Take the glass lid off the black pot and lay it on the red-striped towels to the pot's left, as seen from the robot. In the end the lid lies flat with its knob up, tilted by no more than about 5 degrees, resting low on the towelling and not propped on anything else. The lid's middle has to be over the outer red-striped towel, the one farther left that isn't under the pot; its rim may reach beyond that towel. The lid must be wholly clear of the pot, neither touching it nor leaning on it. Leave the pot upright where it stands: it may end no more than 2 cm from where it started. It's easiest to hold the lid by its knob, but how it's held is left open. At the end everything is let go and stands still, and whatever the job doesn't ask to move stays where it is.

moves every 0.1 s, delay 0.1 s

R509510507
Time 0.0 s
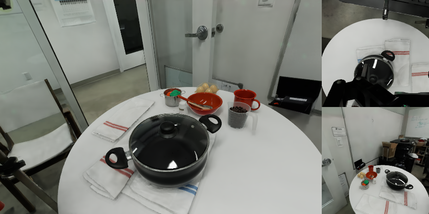C533 R438481297503600493420507559088e340396230

R517521513
R517521513
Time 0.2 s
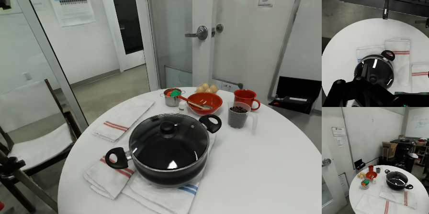C533 R439481298504600494420507559088e341395230

R521528515
R525531518501501501500
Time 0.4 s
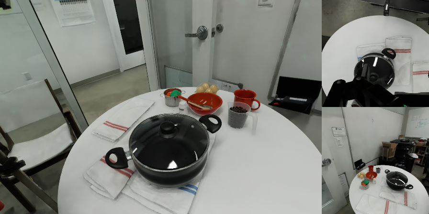C533 R441485300504600494419507559088e344392233

R529534520
R524527516
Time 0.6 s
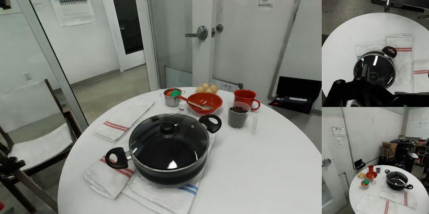C533 R444489302504600494419507559088e348389236

R525527517
R527528520
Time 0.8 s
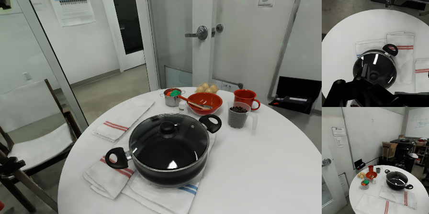C533 R447493305504600495419506559088e354387241

R530531523501501501500
R524526518
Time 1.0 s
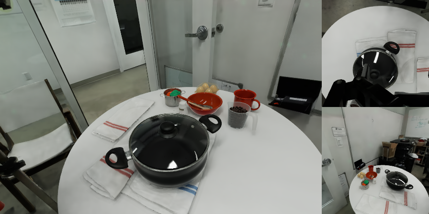C533 R451497307504600495419506559088e359385245

R525528519
R526530520
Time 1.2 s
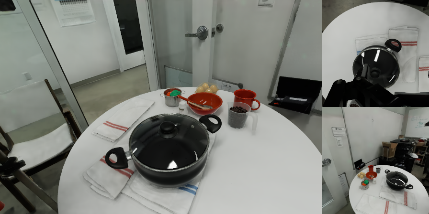C533 R454501310504600495419506559088e365383249

R529533523
R523527519
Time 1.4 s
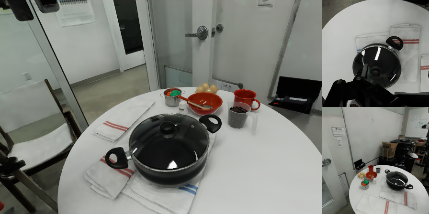C533 R458505312504600495419506559088e370382254

R524529519501501502500
R526531520
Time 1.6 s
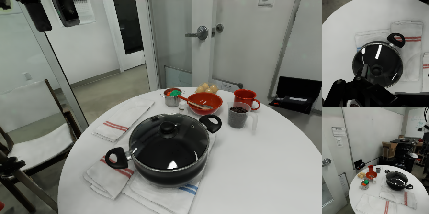C533 R460508314504600495419506559088e374382258

R530534522
R524528517
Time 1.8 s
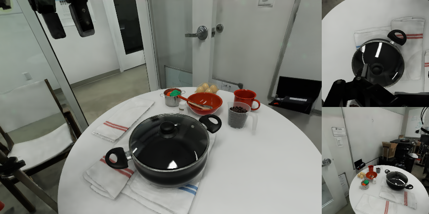C533 R464513318503600495420505560088e381382263

R525531518
R526532519501499502500
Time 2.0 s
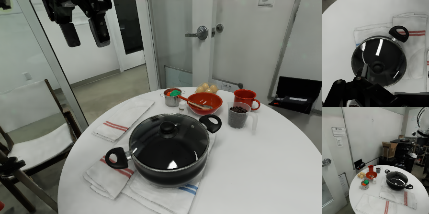C533 R467517320503600495420505560088e386383268

R529535521
R524529516
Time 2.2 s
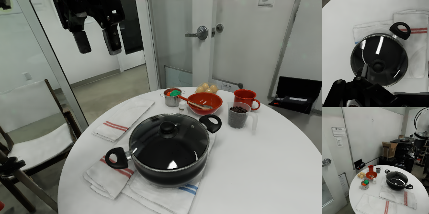C533 R470521323502600496420504560088e391384273

R525532516
R525534518502499501500
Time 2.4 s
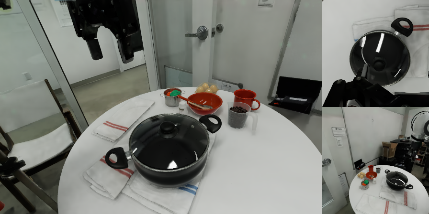C533 R474526325501600496420503560088e396386278

R527538520
R522531517
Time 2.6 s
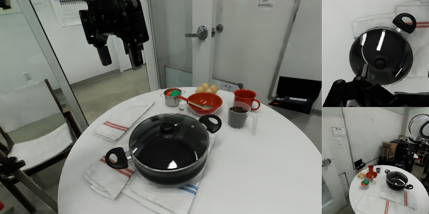C533 R477530327501600497420503560088e400389282

R522534516
R523536517
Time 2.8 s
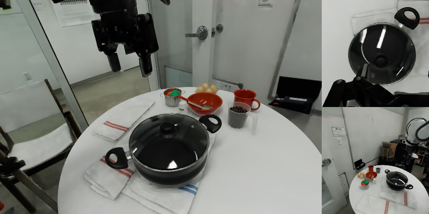C533 R480534330501600497420503560088e404392286

R525540518
R521533514
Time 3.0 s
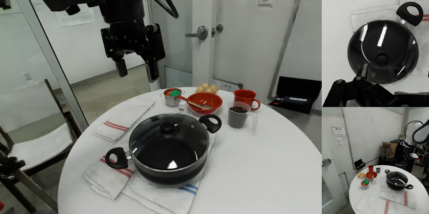C533 R483539332501600497420503559088e408395289

R521537513502500501500
R521539514
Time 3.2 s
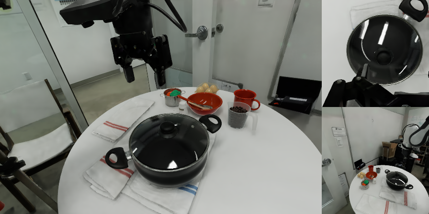C533 R485542334501600497420503559088e411398292

R521540514
R518536512
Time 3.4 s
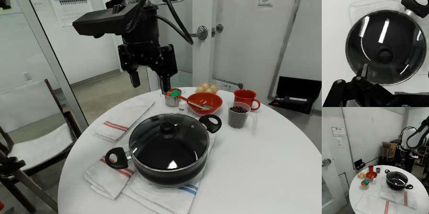C533 R487547336501600497420502560088e414401295

R514534509
R510530507
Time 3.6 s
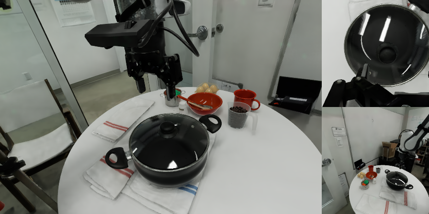C533 R490552337500600497420502560088e418405298

R508526505
R506522504
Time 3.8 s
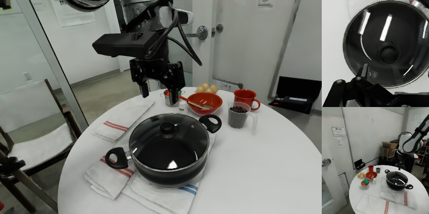C533 R492557339500600497420502560088e421409300

R505519503
R504516503
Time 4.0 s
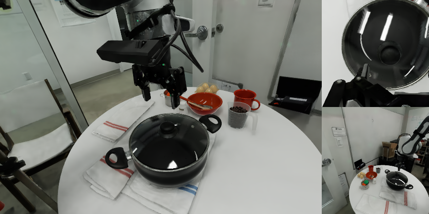C533 R492560339500600497420502560088e422411301

R503514502503500501500
R503513502
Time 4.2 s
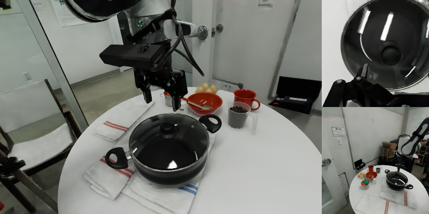C533 R493562340500600497420502560088e423413301

R503513501
R503512501
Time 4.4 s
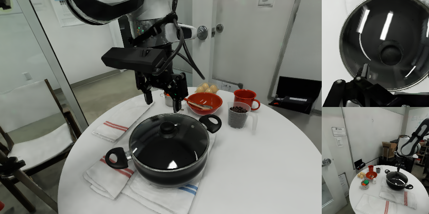C533 R493564340500600498420501560088e424414302

R502510501
R501508501
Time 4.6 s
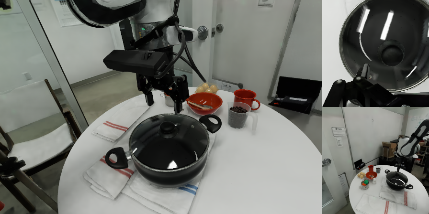C533 R494565340500600498420501560088e425415302

R500505501
R500504500
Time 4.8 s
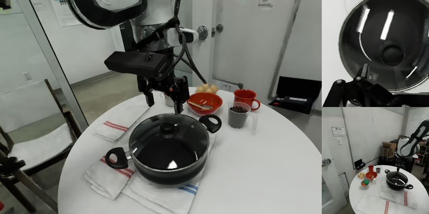C533 R494565340500600498420501560088e425415302

R499503500
R499503499
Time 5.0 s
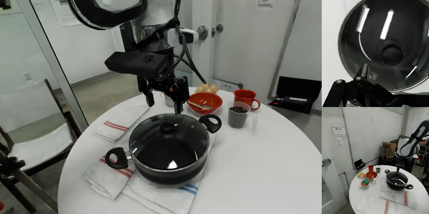C533 R494566340500600498420501560088e425416302

R499503499
R499502499
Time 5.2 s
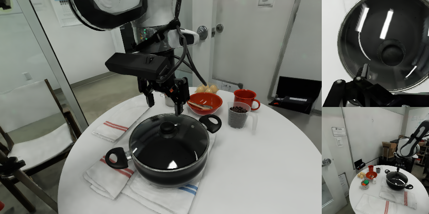C533 R494566340500600499420500560088e426416302

hold
hold
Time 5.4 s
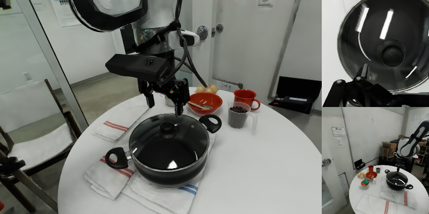C533 R494567340500600500420500560088e426416302

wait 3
R501509500
R502519500
R502529501
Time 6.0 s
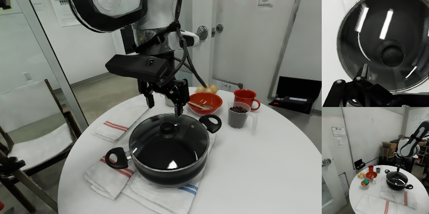C533 R494567340500600500420500560088e426417302

R504535501
R505533502
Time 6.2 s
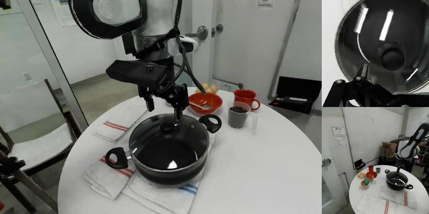C533 R493571340500600500420500560088e428419303

R505529502
R505521503
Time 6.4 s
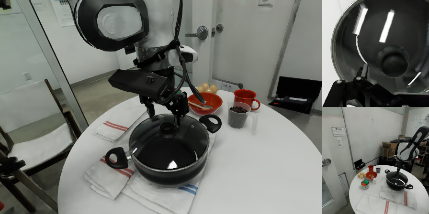C533 R493576340499600499420500560088e429422304

R505516503
R505511503
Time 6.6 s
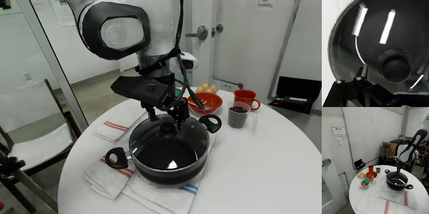C533 R493579340499600499420500560088e431425304

R504508503
R504505502500499500460
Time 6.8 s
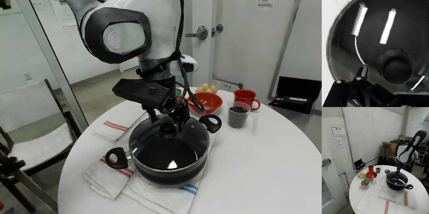C533 R494580340500600499420500560088e431426305

R503503502500499500460
R503502502500500500460
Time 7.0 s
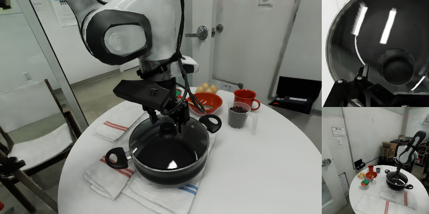C533 R494581340500600500420500560081e432427305

R502502501500500500460
R502502501500500500460
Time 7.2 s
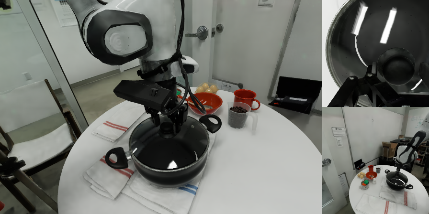C533 R494581340500600500420500559061e432427305

R501502501500500500460
R501501501500500500460
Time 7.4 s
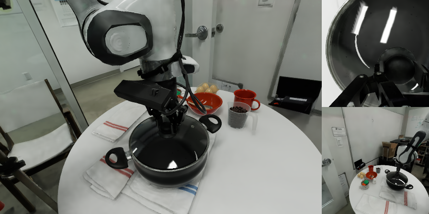C533 R494581340500600500420500559047e432427305

R501501501500500500460
R501501501500500500460
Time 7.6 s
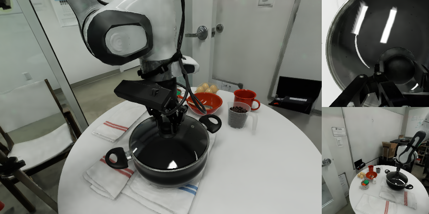C533 R494581340500600500420500559047e432427305

hold
hold
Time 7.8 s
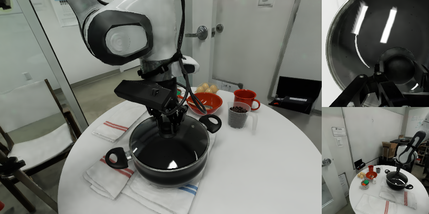C533 R495581340500600500420500559047e432427305

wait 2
R500495500
R500490500
R499478500
R499467499
R499456499
R498446499
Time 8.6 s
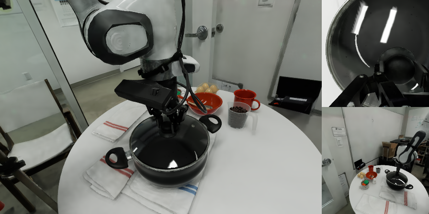C533 R495580341500600500420500559047e431426305

R497451497
R494460494
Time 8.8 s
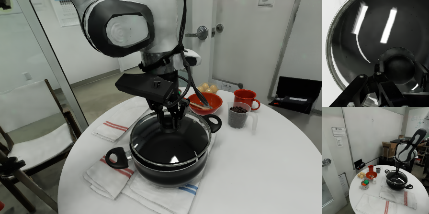C533 R496576342500600501420500559047e431424304

R491471491
R490479490
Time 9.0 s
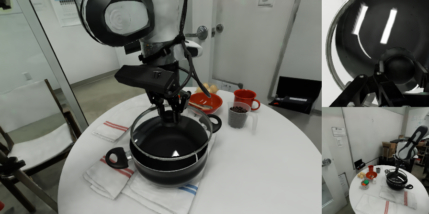C533 R497573343501600501420500559047e430422303

R491482490
R492481491
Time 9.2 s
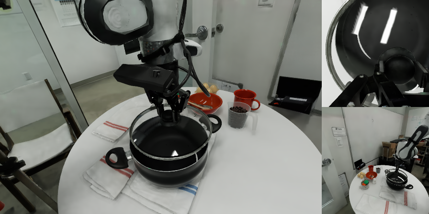C533 R496572342500600501420500560047e429421303

R494480493
R497482496
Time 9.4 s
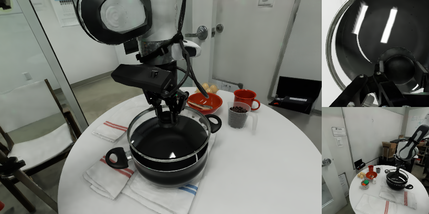C533 R495572341499600500420499560047e429420302

R499486499
R500492501
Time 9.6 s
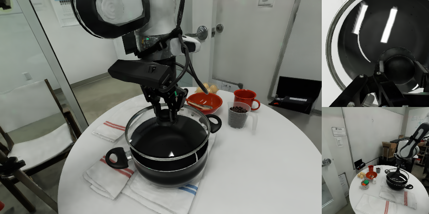C533 R494569340499600500420499560047e427418302

R501498502
R501503501
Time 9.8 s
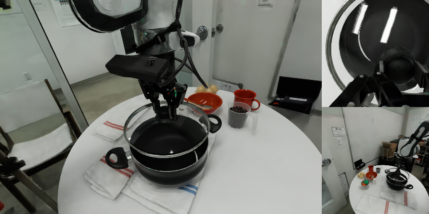C533 R494567340499600500419500559047e426416301

R502505501
R503505501
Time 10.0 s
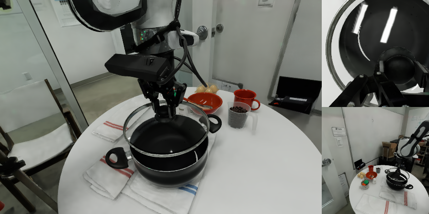C533 R494566340499600500419500559047e426416301

R504504501
R503504502
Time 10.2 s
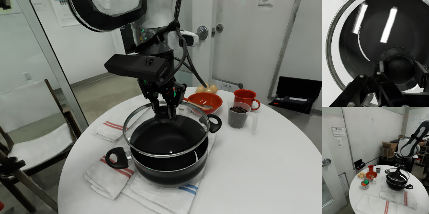C533 R494566340499600500419500559047e426416301

R503504502
R503504502
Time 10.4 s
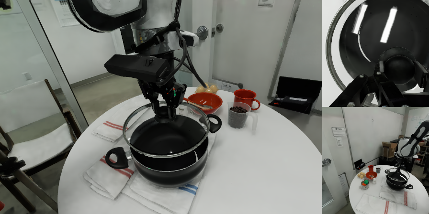C533 R493567340499600499420500559047e426416301

R504503503
R504502503
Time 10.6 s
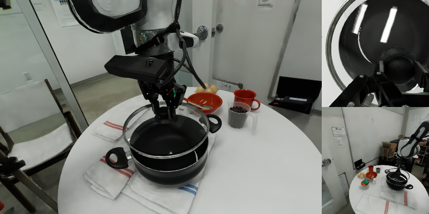C533 R493567340499600499420500559047e426416301

R503501502
R502500502
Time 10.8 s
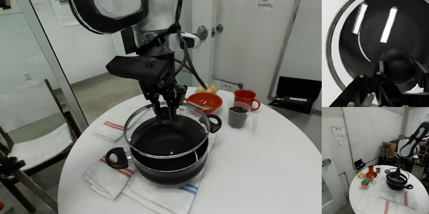C533 R494568340499600499420500559047e427417302

hold
hold
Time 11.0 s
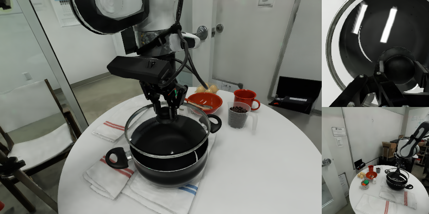C533 R494568340500600499420500559047e427417302

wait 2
R492500510
R484500521
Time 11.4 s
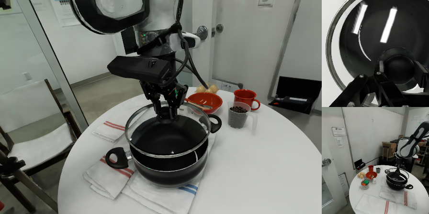C533 R494568341500600499420500559047e427417302

R476500532
R471500539
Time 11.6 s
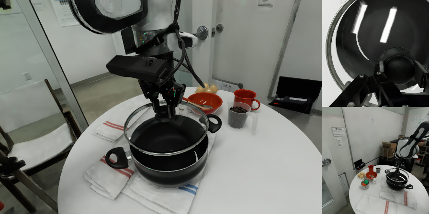C533 R493568343500600499420500560047e426417303

R471500537
R472500536
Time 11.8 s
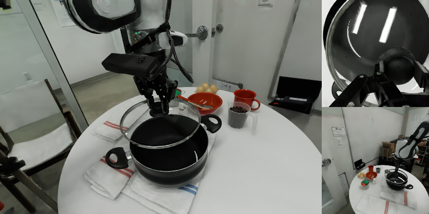C533 R488568350500600500420500559047e424417306

R474500535
R474500535
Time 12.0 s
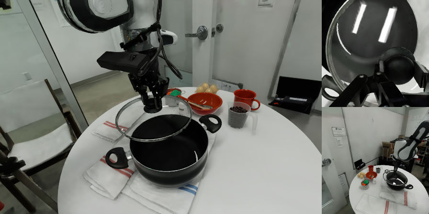C533 R483568356500600500419500559047e421417308

R474500536
R474500537
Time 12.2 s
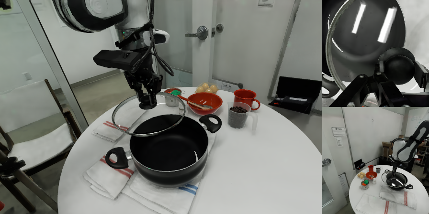C533 R479567361500600500419500559047e419417311

R474501538
R474501537
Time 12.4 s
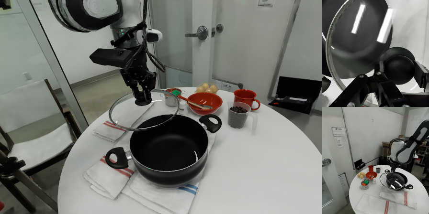C533 R475567367500600500419500559047e417418313

R473501537
R473501536
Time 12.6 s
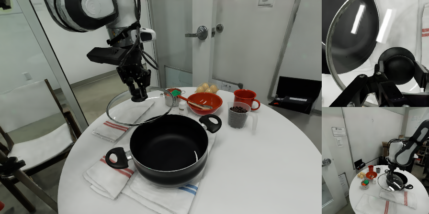C533 R470567374501600501419500559047e414418316

R481501524
R482501524
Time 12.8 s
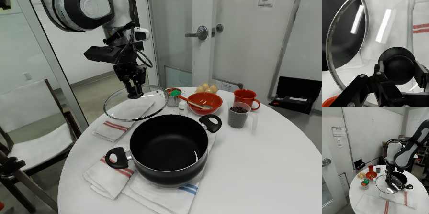C533 R467567378501600501419500559047e412419317

R481502526
R477502531
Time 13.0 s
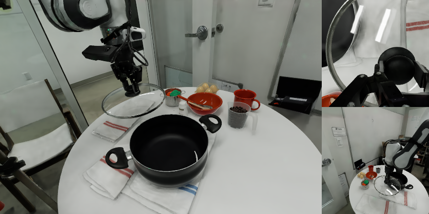C533 R463567384501600501419500559047e410420320

R473504535
R472507537
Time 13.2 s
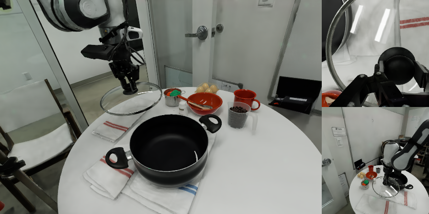C533 R460567388501600501420500559047e409421321

R472509537
R474514536
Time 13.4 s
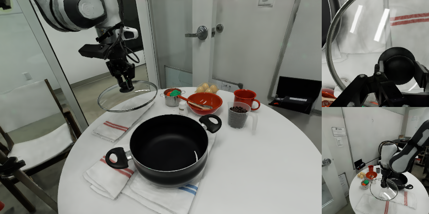C533 R455568395501600501420500559047e406423324

R476519535
R477522534
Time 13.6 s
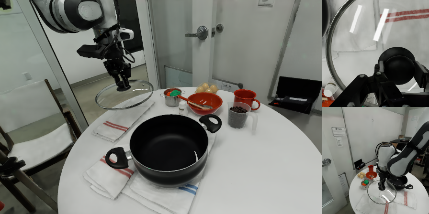C533 R451569400501600501419500559047e404425326

R480530530
R483537526
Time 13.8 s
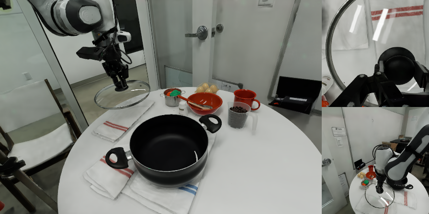C533 R447572405501600501420500559047e403429329

R485542523
R491548516
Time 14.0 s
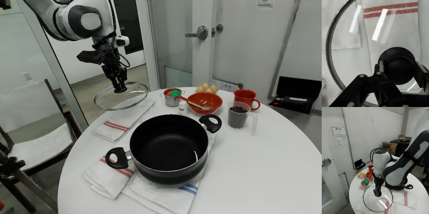C533 R444577409501600501420500559047e402434332

R495551510
R498550506
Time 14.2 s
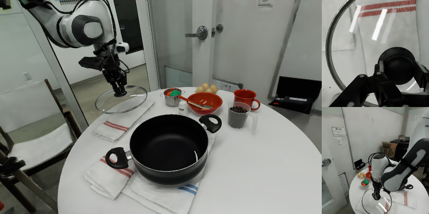C533 R442581411501600501420500559047e401438334

R500539504
R501533504
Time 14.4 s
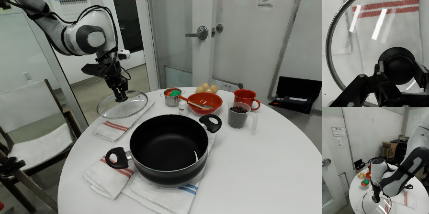C533 R442590412501600499419501559047e402446336

R501527504
R501524504
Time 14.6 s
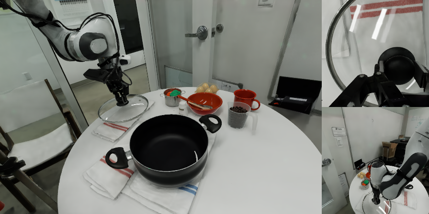C533 R442595412501600499419501559047e402450336

R501521503
R500518502
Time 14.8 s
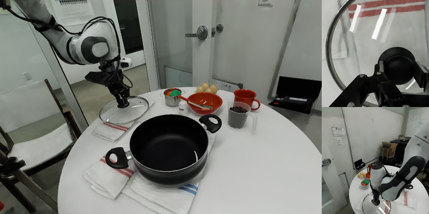C533 R442598412501600499419501559047e402453337

R500516501
R500514500
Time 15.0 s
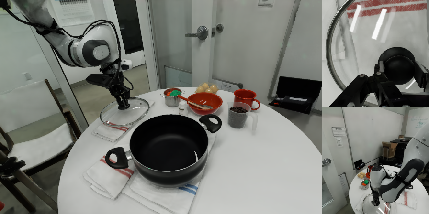C533 R442600413501600499419501559047e402455337

R500514500
R500514500
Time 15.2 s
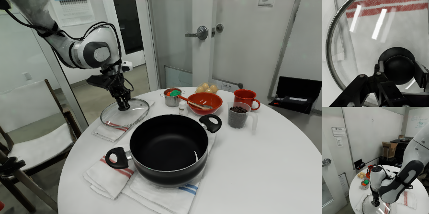C533 R442602413501600499419501559047e402457337

R500514500
R500511500
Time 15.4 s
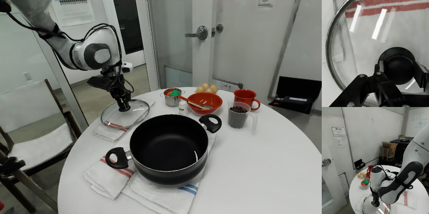C533 R442603413501600499419501559047e402458337

R500508500
R500506499
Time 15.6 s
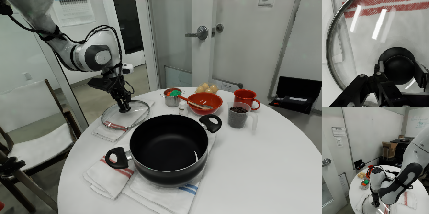C533 R442604413501600499419501559047e403459337

R500504499
R500503499
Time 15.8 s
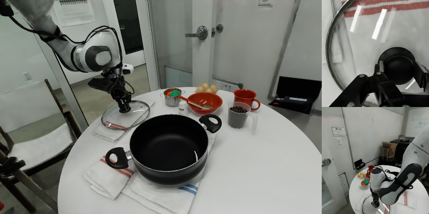C533 R442605413501600499419501559047e403460337

R500502499
hold
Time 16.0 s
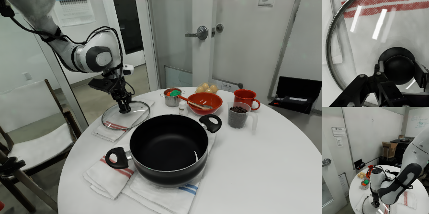C533 R442605413500600499420501560047e403460337

hold
hold
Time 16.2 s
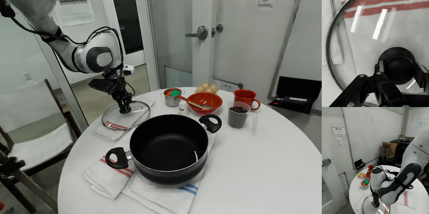C533 R442606413500600499420500560047e404460337

hold
R499500500500499500524
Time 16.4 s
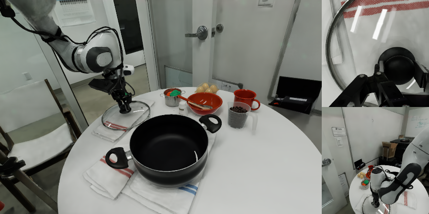C533 R442605413500600500420500560047e404460337

R499500500500499500524
R499500499500499500524
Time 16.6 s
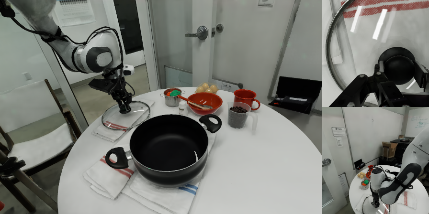C533 R442605413500600500420500560049e404460337

R499501498499500500518
R499502496499500501509
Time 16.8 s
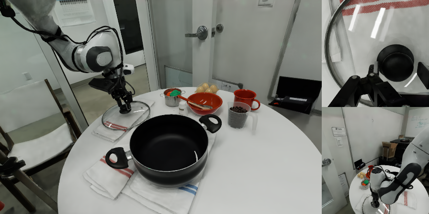C533 R442605414500600500420500560066e404460337

R499502495
R499502496
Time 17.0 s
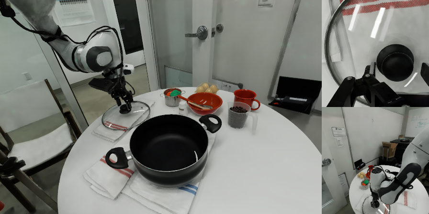C533 R442605414500600500420500560071e404460337

R499502496
R498502496
R498502496
R498502497
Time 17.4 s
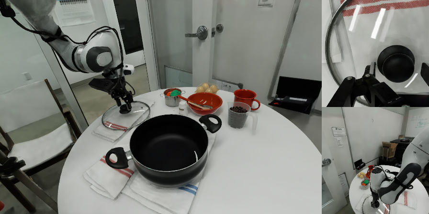C533 R442605414500600500420500560071e404460337

R499501499
R499488500500500500517
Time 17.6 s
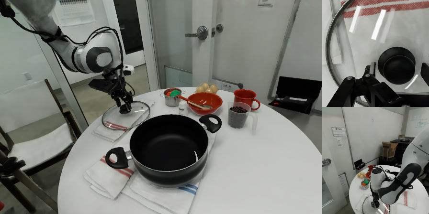C533 R442606413500600500420500560071e404460337

R499476500500500500517
R499456500500500500515
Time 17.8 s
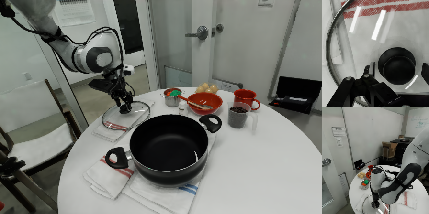C533 R442605413500600500420500560077e404460337

R499439499500500500506
R497429497
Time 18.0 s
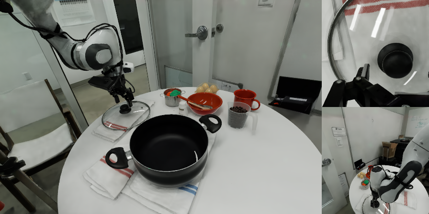C533 R443601414500600501420500560088e404457337

R496426493
R495445490
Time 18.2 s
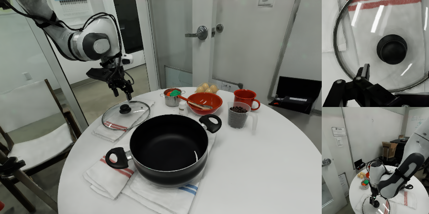C533 R443592415500600501420499560088e403449336

R494466489
R495485489
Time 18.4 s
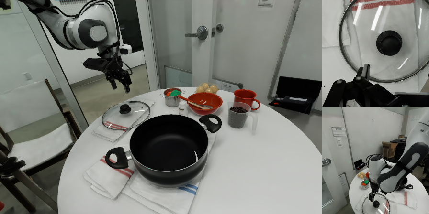C533 R443583415499600501420499560088e403442334

R496495491
R497498494
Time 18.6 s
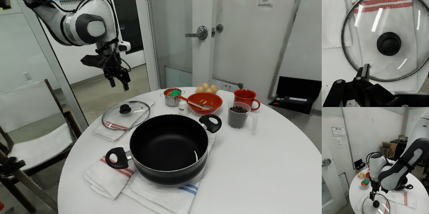C533 R442581414499600501420499560088e403440334

R498497497
R499495499
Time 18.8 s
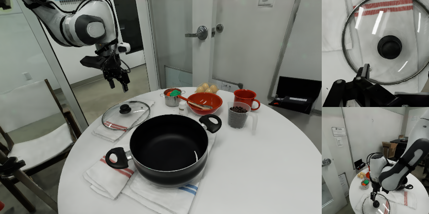C533 R442582413499600500420499560088e403440334

R500495500
R502495500
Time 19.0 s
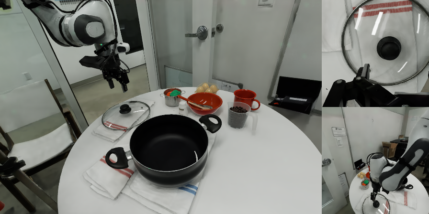C533 R441581413499600500420499559088e402439334

R503497500
R503500500
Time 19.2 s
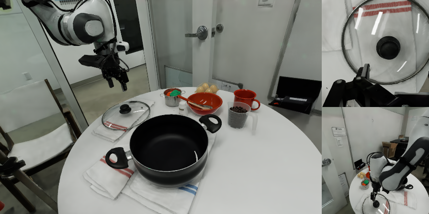C533 R441580413499600500419499559088e402438333

R502501500
R501502501
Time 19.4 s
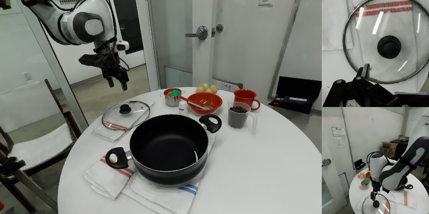C533 R442580413499600500419500559088e402438333

R500502501
R500502502
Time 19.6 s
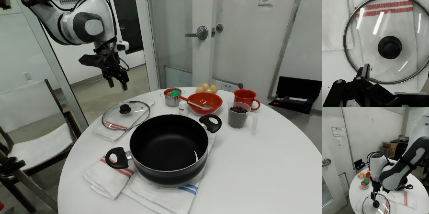C533 R442580412499600499419500559088e402438333

R501502502
R501502502
R501502501
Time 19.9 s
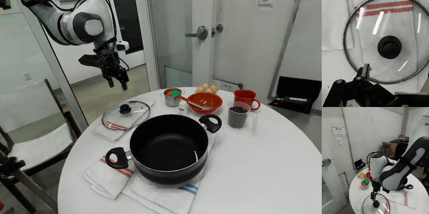C533 R442580413500600500419500559088e402438333

R501502501
R500502501
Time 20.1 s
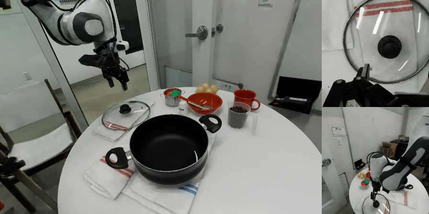C533 R442580413500600500420500559088e402438333

R500502501
R500502501
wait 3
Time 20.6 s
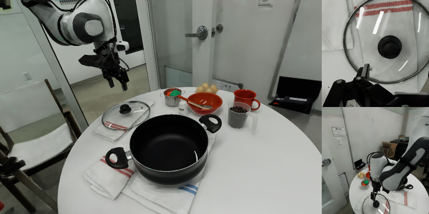C533 R442580413500600500420500560088e402438333

hold
hold
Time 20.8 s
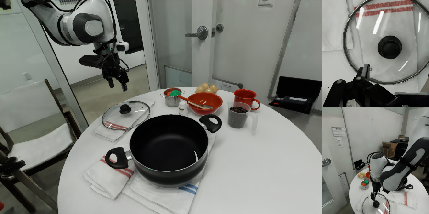C533 R442581413500600500420500560088e402438334

hold
hold
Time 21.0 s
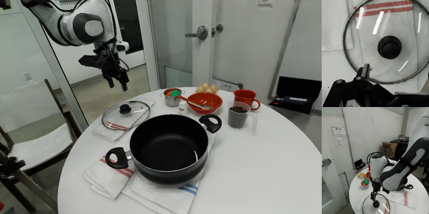C533 R442581413500600500420500560088e402438334

hold
hold
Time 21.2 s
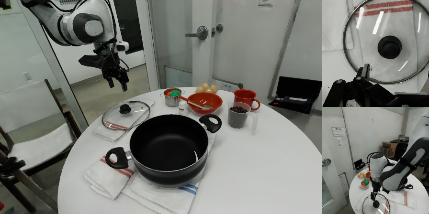C533 R442581413500600500420500560088e402438334

done
